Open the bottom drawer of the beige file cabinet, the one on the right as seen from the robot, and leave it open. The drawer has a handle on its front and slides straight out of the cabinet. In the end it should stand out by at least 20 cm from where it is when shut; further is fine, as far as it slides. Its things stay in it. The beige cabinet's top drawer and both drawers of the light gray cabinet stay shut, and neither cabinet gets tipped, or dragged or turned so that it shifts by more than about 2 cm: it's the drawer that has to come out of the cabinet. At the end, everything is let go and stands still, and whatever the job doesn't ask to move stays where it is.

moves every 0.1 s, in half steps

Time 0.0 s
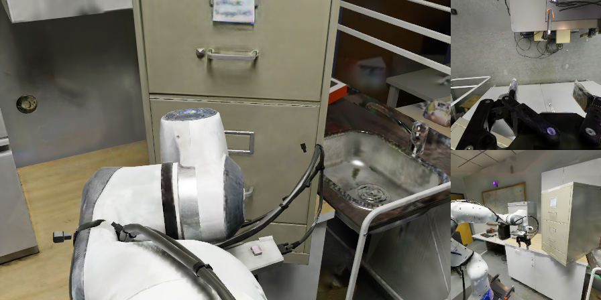C530 R495653370506600494406504465083e494573255

R496500519511496488467
R492500542522494475467
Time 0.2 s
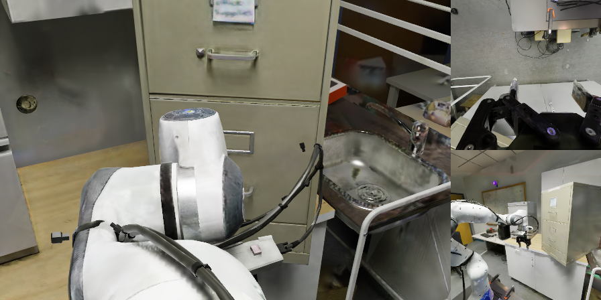C530 R495653371508600496407506464077e494573255

R488500564533490463469
R483500575537490458478
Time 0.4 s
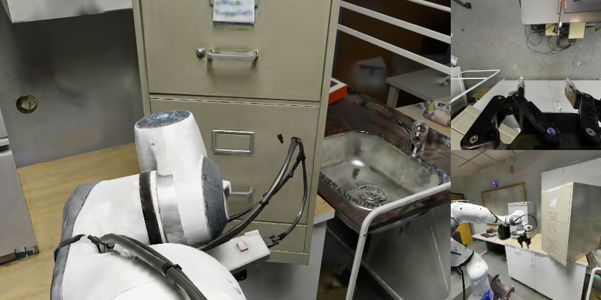C530 R494653376517598504409518463058e493573255

R482498580537488455488
R486498585537488455500
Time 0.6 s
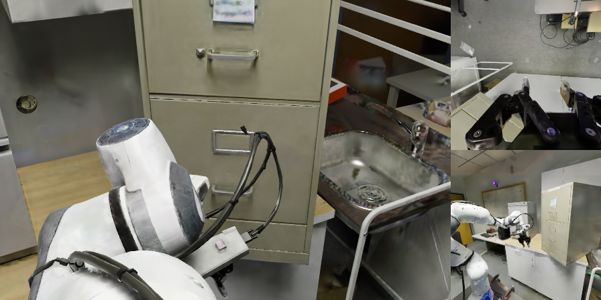C530 R493653381526596512412528462050e491573255

R490498594536486456500
R491500601536486456500
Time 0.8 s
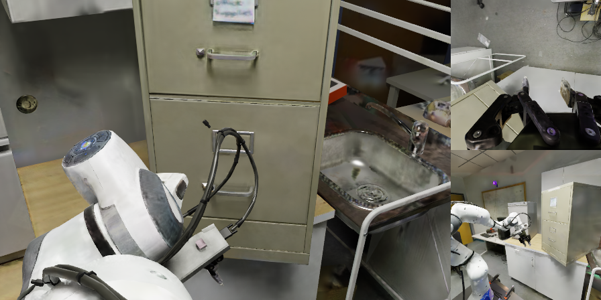C530 R491652388538589524419545462051e489572256

R495500605534486457500
R497502609534484457500
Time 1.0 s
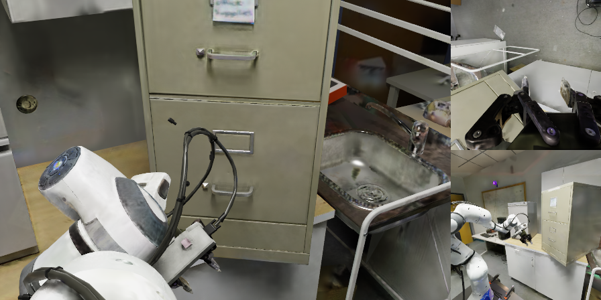C530 R490652396547582534426557463051e487571260

R499502580523488470500
R499502580521488471500
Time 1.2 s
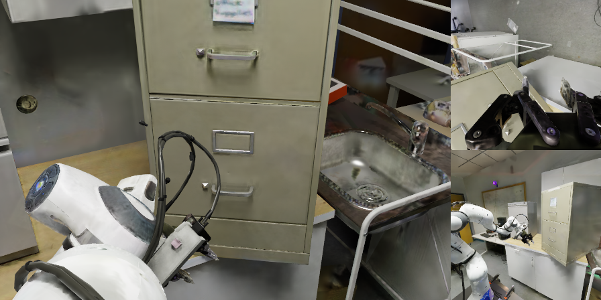C530 R490653402552575540433565465051e485571263

R499498588525484469500
R500492602531480464500
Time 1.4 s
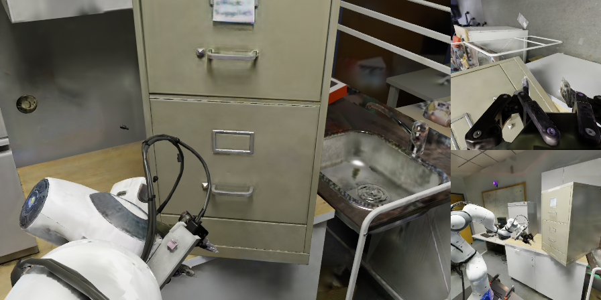C530 R490652407557568547441573466051e483570267

R497496609532478461500
R499498608532476461500
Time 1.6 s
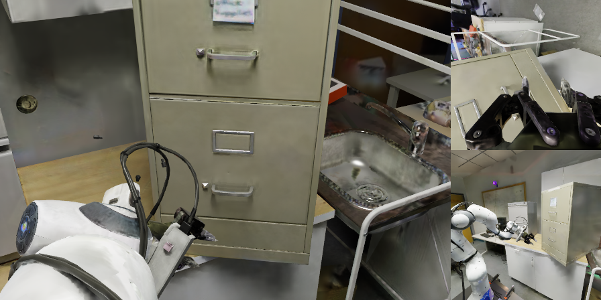C530 R491652413561557556451582470051e482570271

R498498610530476462500
R499496608531474464500
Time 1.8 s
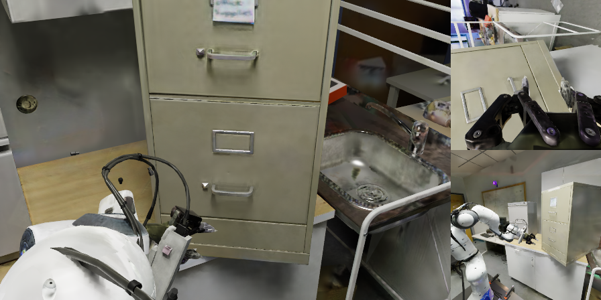C530 R491652420562545564463589473051e481569276

R500496599529474468500
R500496578523480477500
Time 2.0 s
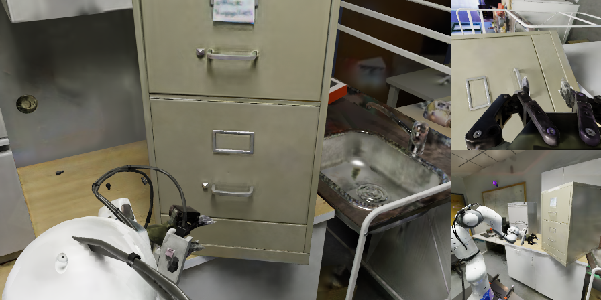C530 R491652425562537569470593477051e480569280

R501496565520484479500
R501490558520484479500
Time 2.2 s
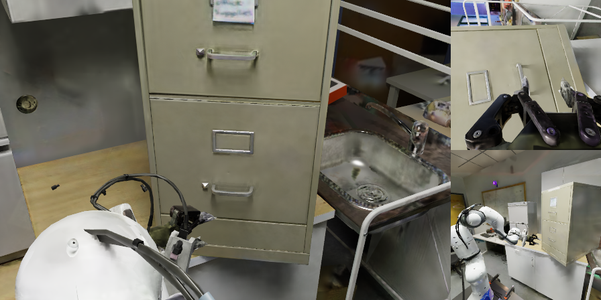C530 R491653429560531574476595479051e480570284

R500488553520486479500
R502490545518488483500
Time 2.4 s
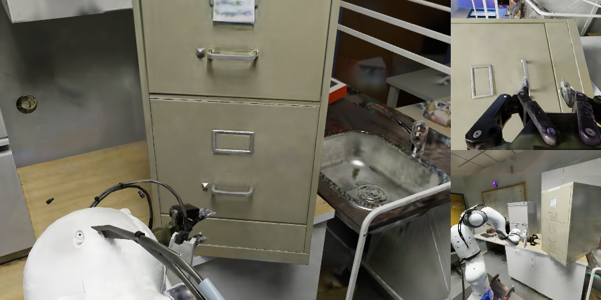C530 R491652433558523578484597484051e480570287

R503492539517490486500
R502490538515490487500
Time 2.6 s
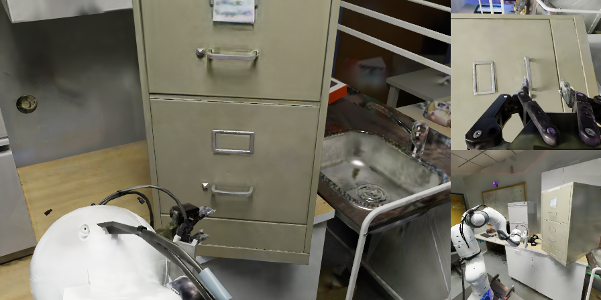C530 R492652435556518581488598487051e480570289

R502490535515490487500
R504492534514488485500
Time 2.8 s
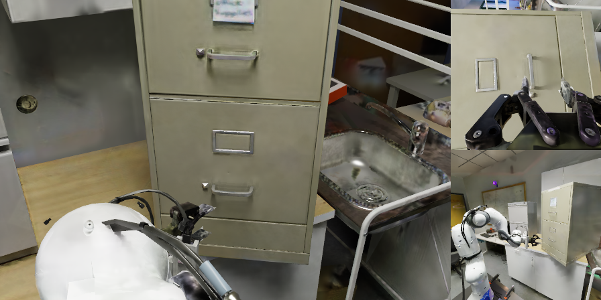C530 R492651437554513583492599490051e480570291

R503494532514488485500
R503496525512492489500
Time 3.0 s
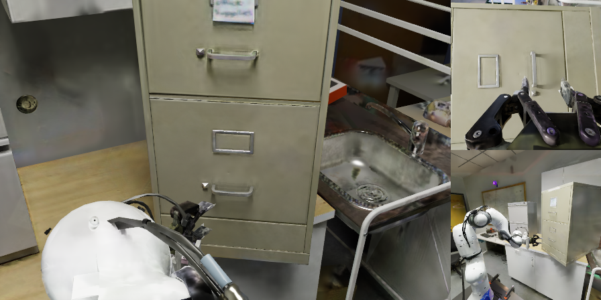C530 R492651439552509585495600492051e480571292

R504498517508496494500
R502498511505498497500
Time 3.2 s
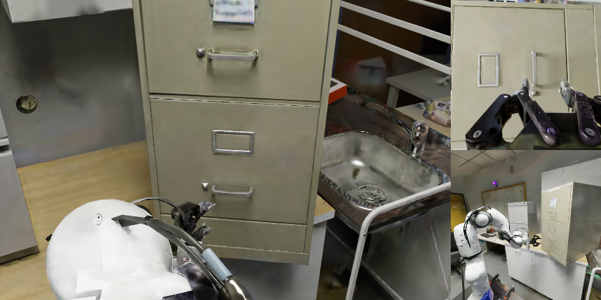C530 R492651439552507585497600493051e481571294

R501494509
R500492507
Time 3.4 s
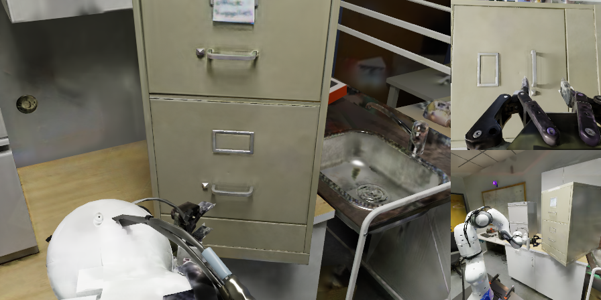C530 R492651439551507585497600494051e481571294

R502492506
R502494506
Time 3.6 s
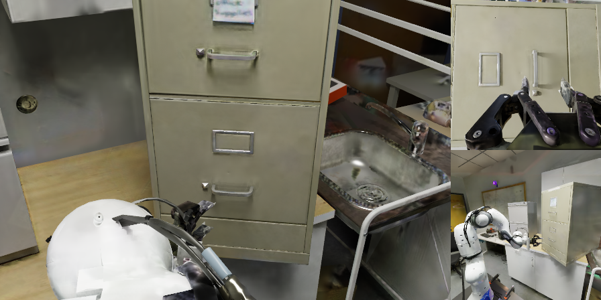C530 R492651440551506586498600494051e481571294

R502498506
R501500504
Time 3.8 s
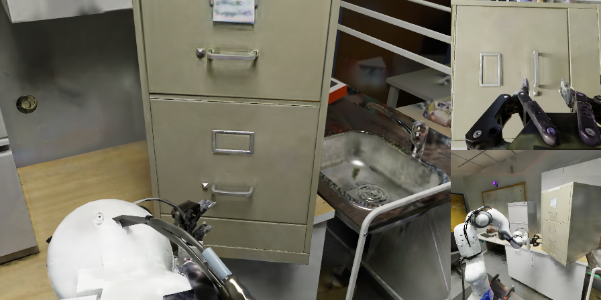C530 R492651440551506586498600495051e481571294

R499500506
R498500504
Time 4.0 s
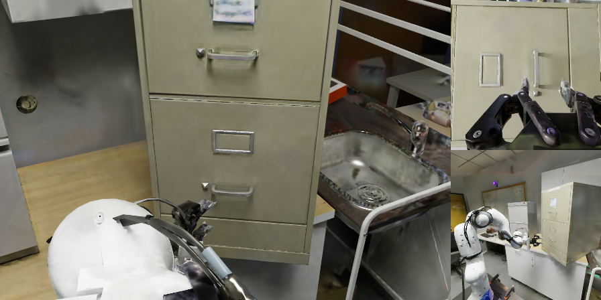C530 R492651440551505586498600495051e481571294

hold
hold
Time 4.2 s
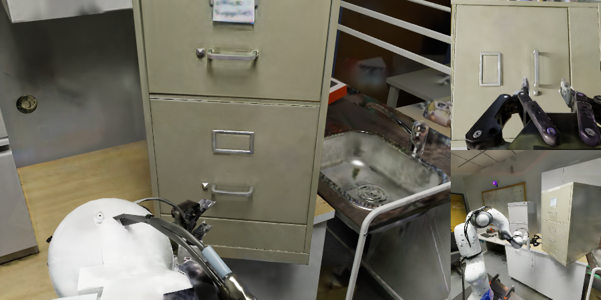C530 R492651440551505586498600495051e481571294

hold
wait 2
R518500519
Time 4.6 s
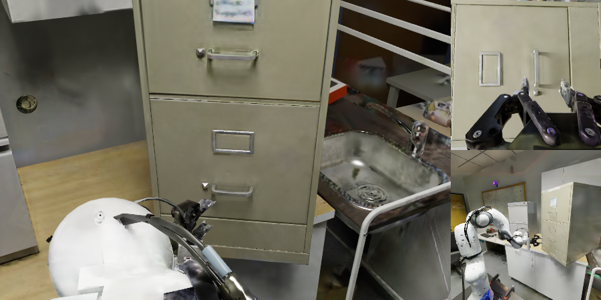C530 R492651441551505586498600495051e481571295

R536498538500502500500
R552498559
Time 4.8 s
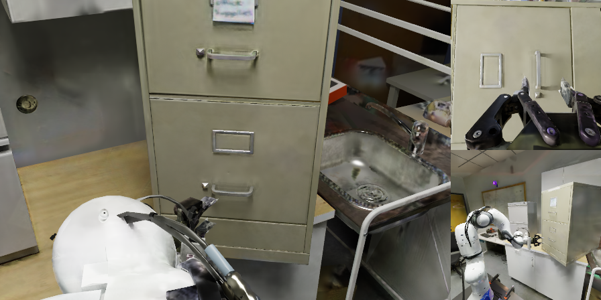C530 R493650442551505586498600496051e481571295

R561502575
R550508565
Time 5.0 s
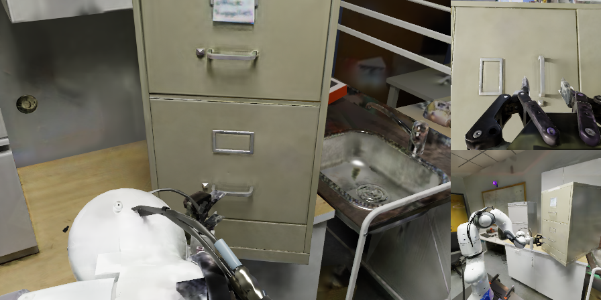C530 R499649447553503585499600497051e482572299

R541510564498500504500
R536510563
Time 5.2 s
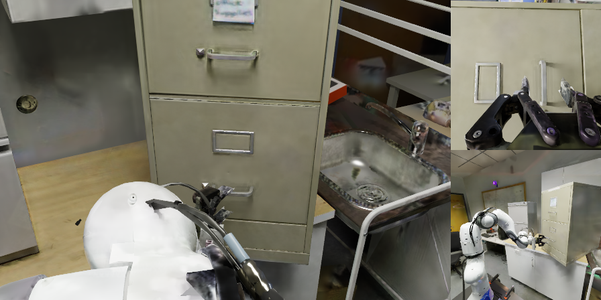C530 R502649450553503585499600497051e483573302

R526508555
R521508549495498503500
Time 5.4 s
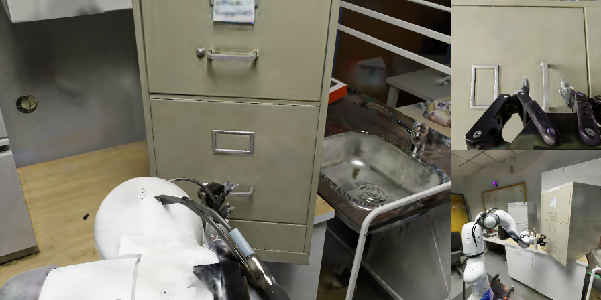C530 R505649455554503584499600497051e484574306

R515508536495498503500
R507506524495498503500
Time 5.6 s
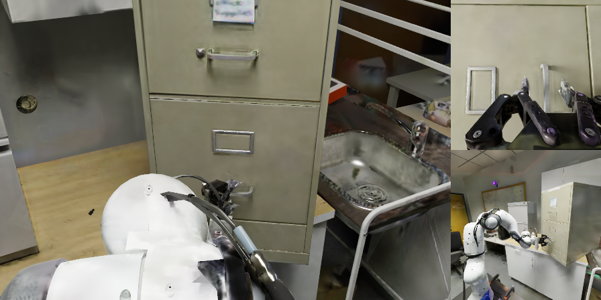C530 R506650457554503584498600497051e484575308

R502506518496496501460
R501504512496496501460
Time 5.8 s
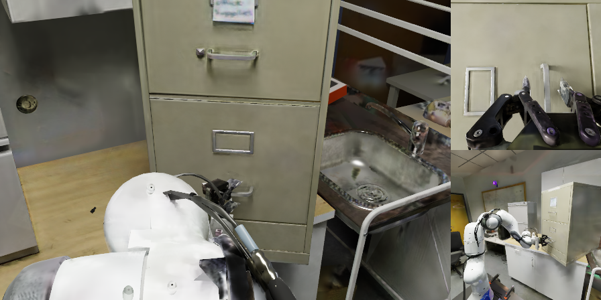C530 R507650458554503584498600497044e484576309

R500504507496496501460
R501504504496498501461
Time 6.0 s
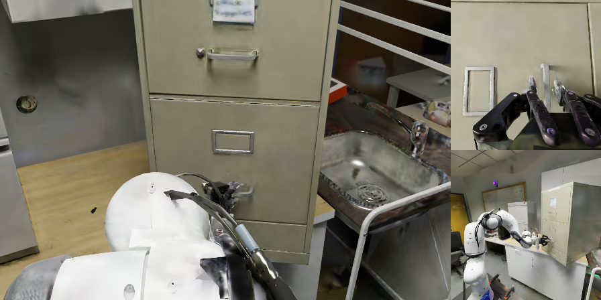C530 R507650459554503584498600497030e484576309

R501504504496498501470
R499504503496498501479
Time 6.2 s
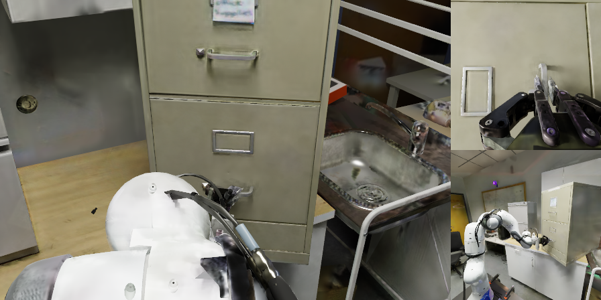C530 R507651459554504584498600497011e485576310

R499496496496498501489
R498496487497498502490
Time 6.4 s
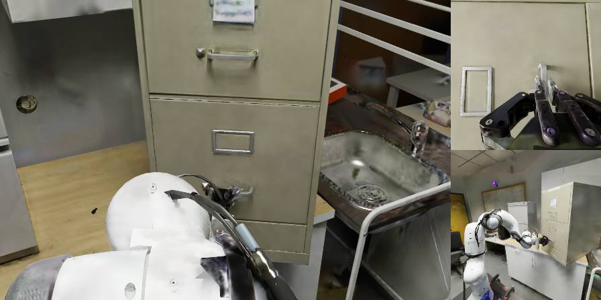C530 R507651459554504584498600497011e485576309

R495496465497498502490
R492496442497498502490
R488496411
R483496383
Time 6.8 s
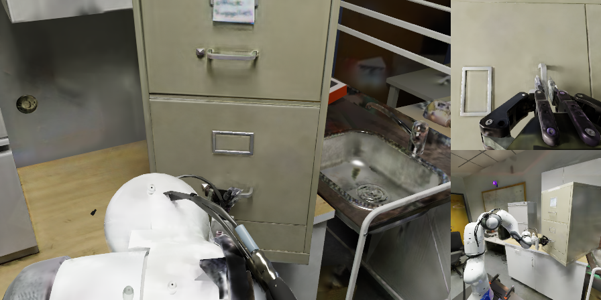C530 R506651457554504584498600496011e484575308

R483496376
R481496363
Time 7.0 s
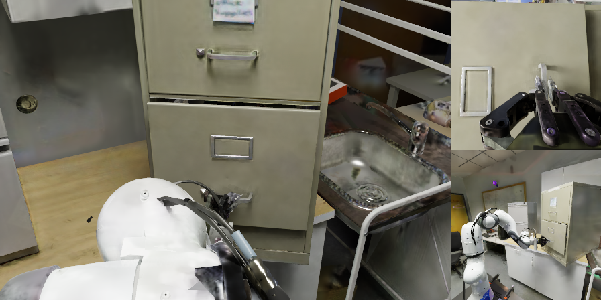C530 R506651451553505585498600496011e484574303

R478496355
R479494349
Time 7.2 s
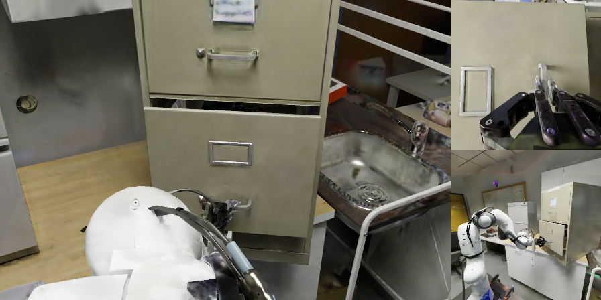C530 R505651445553505585498600495011e483572298

R482494374
R481494373
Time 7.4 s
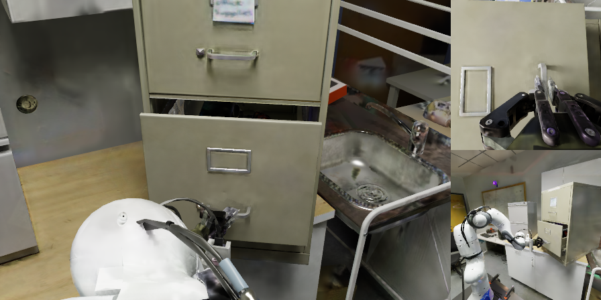C530 R504651438552506585497600495011e482571292

R480494371
R478494362
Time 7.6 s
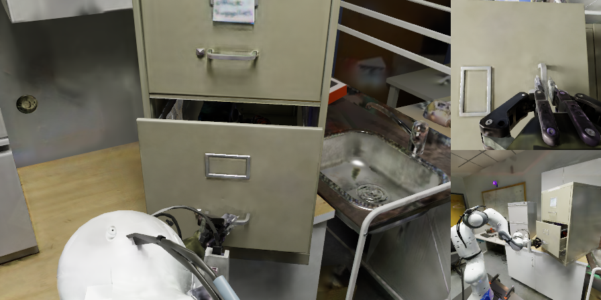C530 R503651433552506585497600494011e482570287

R480494383
R480494375
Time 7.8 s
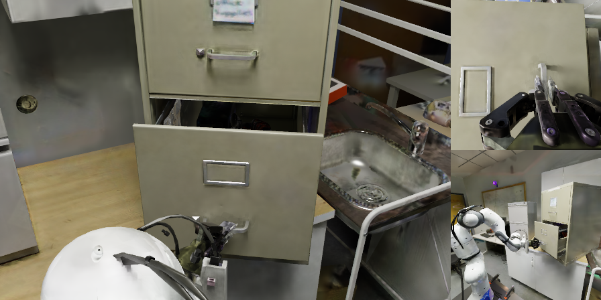C530 R503651427552506585497600494011e481569281

R478492372
R478492365
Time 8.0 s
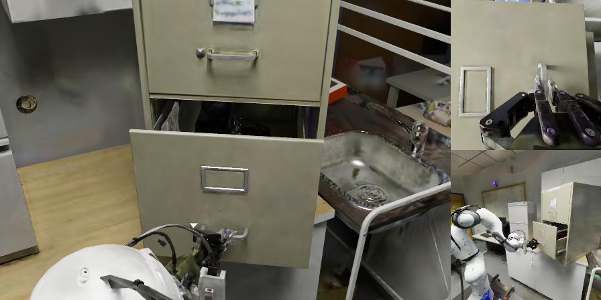C530 R502651421553506585497600494011e481569276

R480492385
R479492388
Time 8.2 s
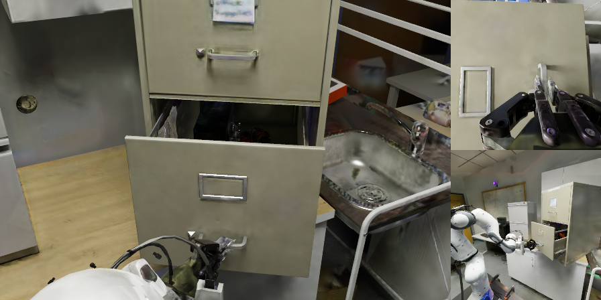C530 R501651415553506585497600494011e481570270

R479492395
R480492404
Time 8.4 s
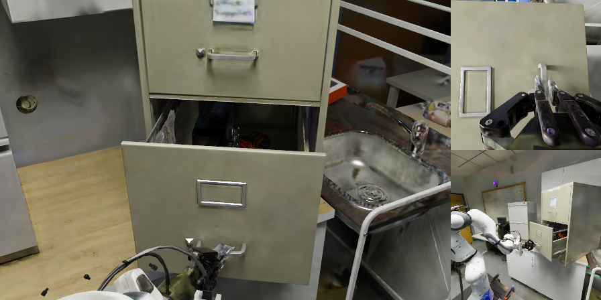C530 R501651412553506585497600495011e480570266

R482492410
R482492425
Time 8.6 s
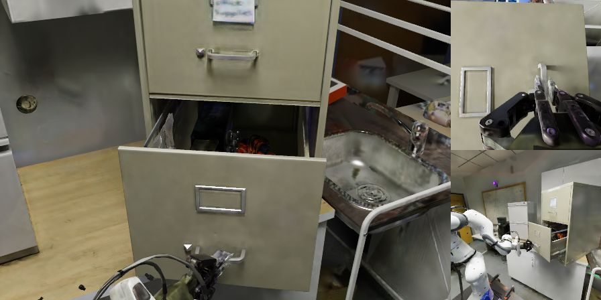C530 R500651407553506584497600495011e480571261

R484492434
R485492440
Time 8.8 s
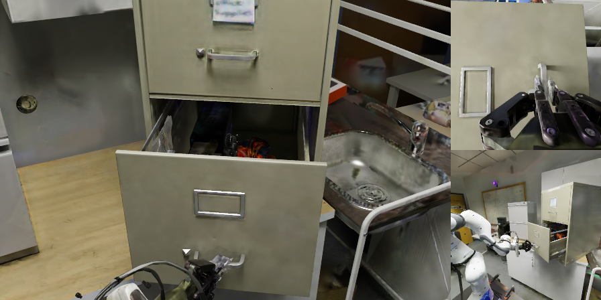C530 R500651404553506584497600495011e480572257

R484492445
R485492447
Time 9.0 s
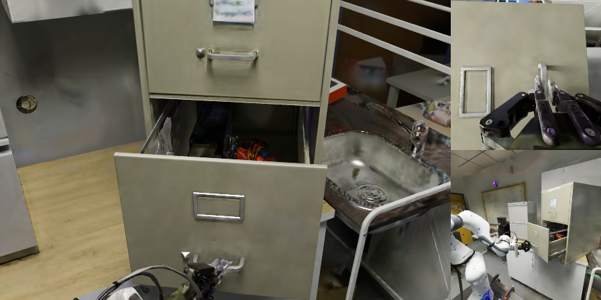C530 R500651402553506584497600495011e481573255

R485492450e494526427
R485492450e492528425
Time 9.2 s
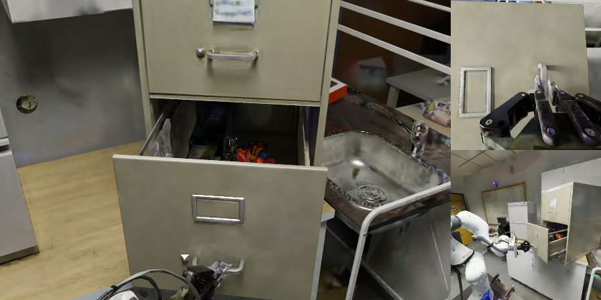C530 R500651400553506584497600495011e480573252

R486492454
R486492461
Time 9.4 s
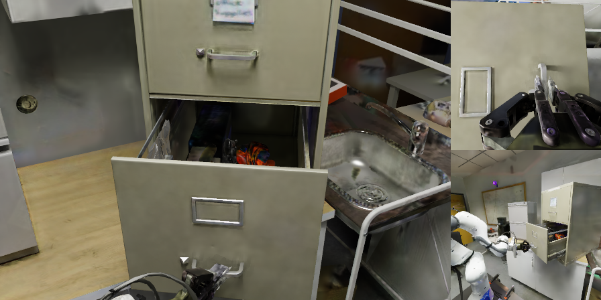C530 R499651398554506584497600495011e480574250

R487492467
R489492474
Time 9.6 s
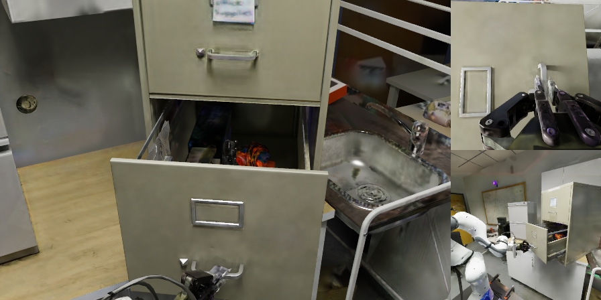C530 R499651398554506584497600495011e480574249

R489492476
R488492479
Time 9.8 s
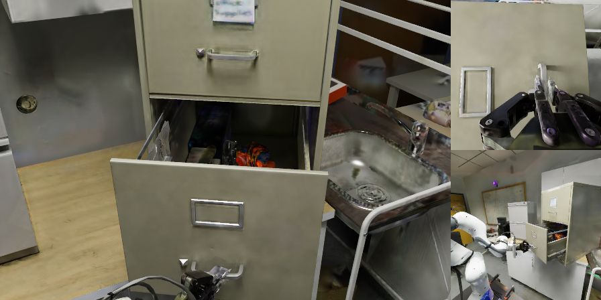C530 R499651397554506584497600495011e480575249

R488492479
R488490479
R488490479
R487492477502498499540
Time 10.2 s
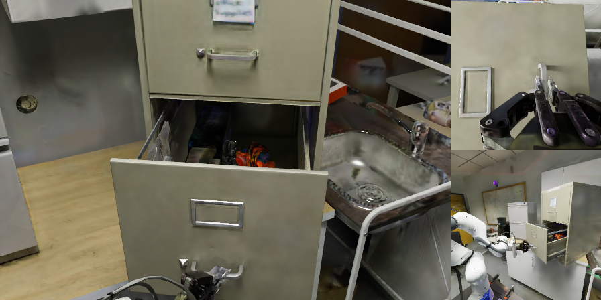C530 R499651397554506584497600495011e480575249

R487490475502498499540
R482492466502498499540
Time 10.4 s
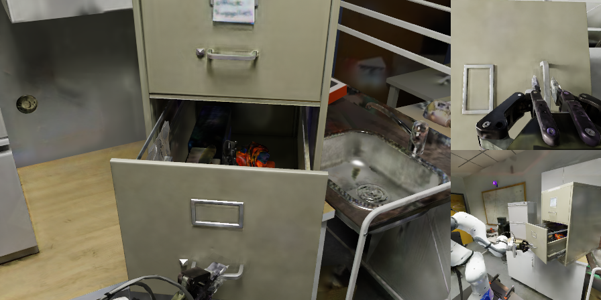C530 R498650397553505585498600496024e479575248

R483498458500500500540
R483502451497500499540
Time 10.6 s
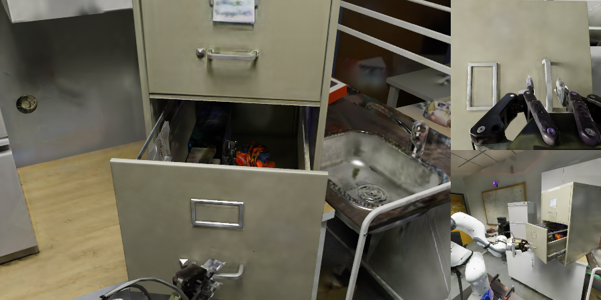C530 R497649397552504585497600497037e479576246

R485502450497500499540
R487500453497500499537
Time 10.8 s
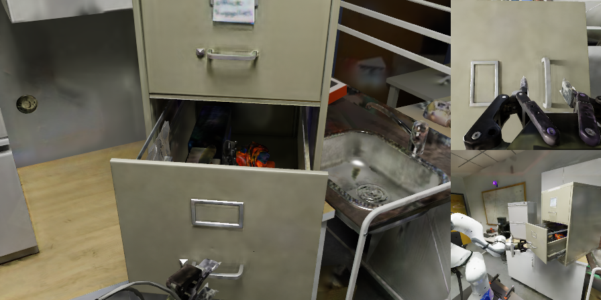C530 R495649394552504585498600497058e480577243

R493502458497502499529e495532440
R492496460497502499520e495536436
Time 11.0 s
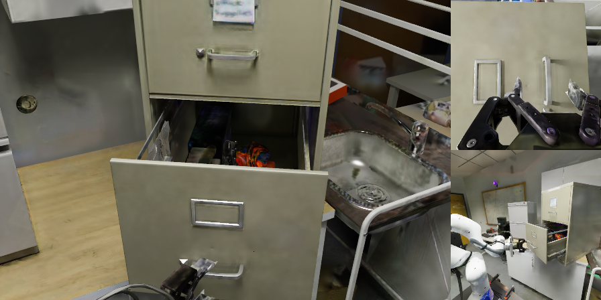C530 R494648392552504585498600497076e480579240

R491492458497502499512
R500494464
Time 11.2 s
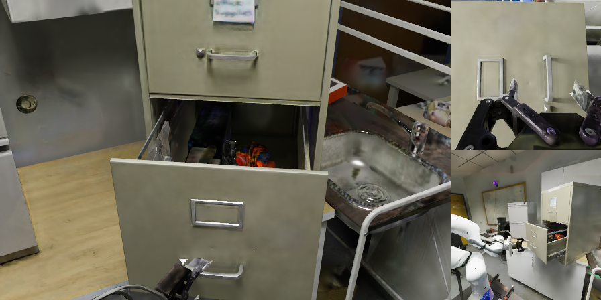C530 R493647391552504585498600497083e479580238

R503498469
R506506474
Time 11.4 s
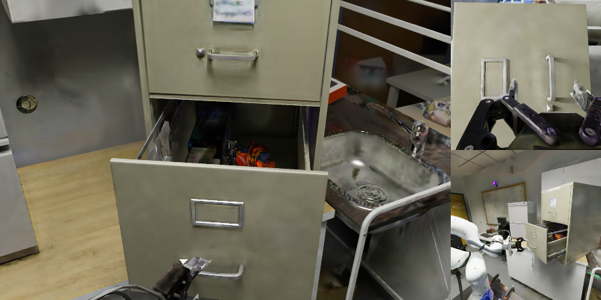C530 R493645390552503585498600497083e479581235

R507510478
R505514479
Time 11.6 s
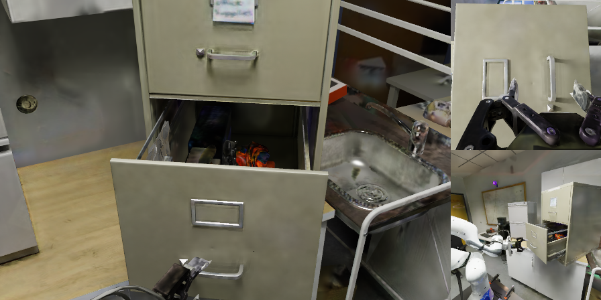C530 R493645390552503585498600497083e479582234

R505514482
R504510485
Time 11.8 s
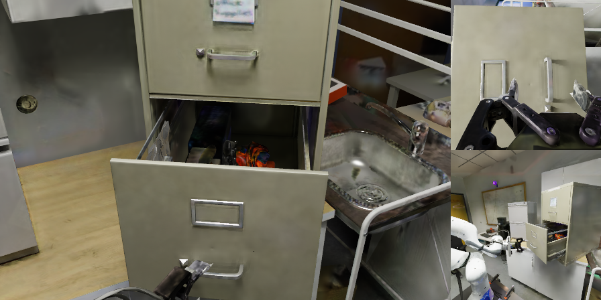C530 R493646389553504585498600496083e479582233

R502506489
R498502494
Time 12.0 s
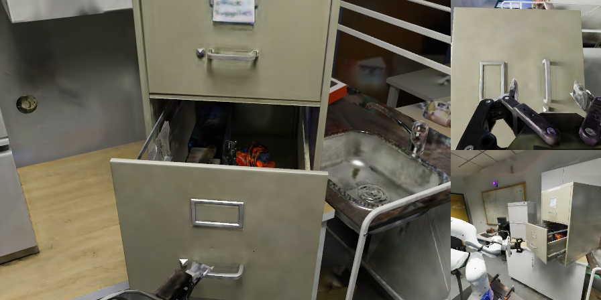C530 R494647388553505585498600496083e479583232

hold
hold
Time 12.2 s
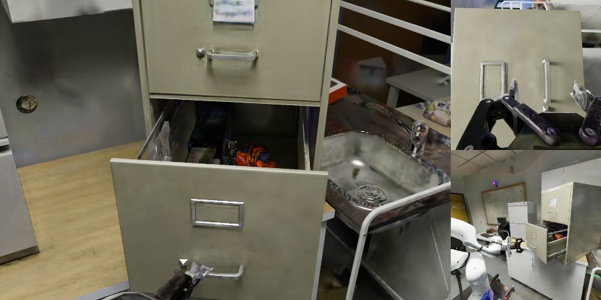C530 R493647387553505585498600496083e479584231

hold
hold
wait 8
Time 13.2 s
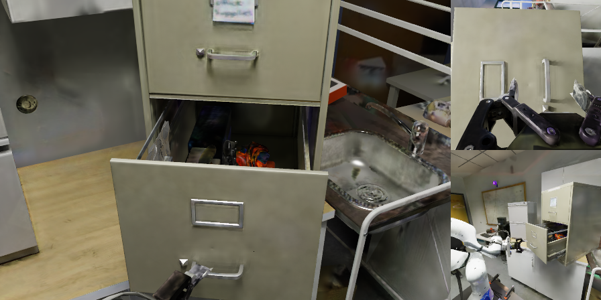C530 R493647387553505585498600496083e480584231

hold
hold
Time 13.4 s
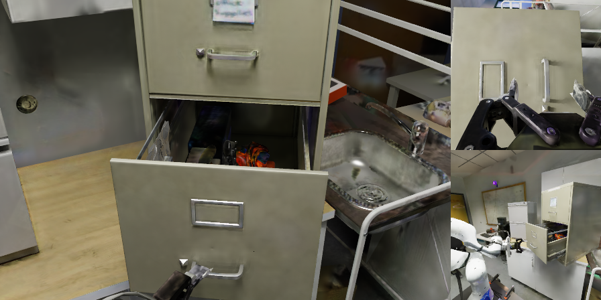C530 R493647387553505585498600495083e480584232

R501496502
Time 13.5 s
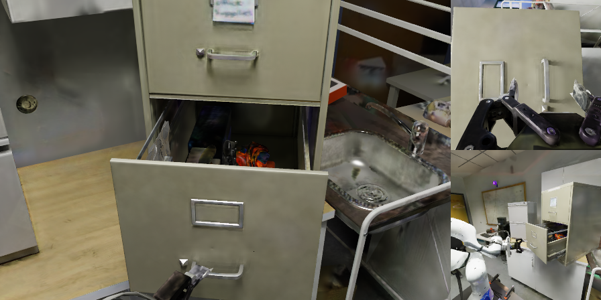C530 R493647387553505585498600495083e480584232

done
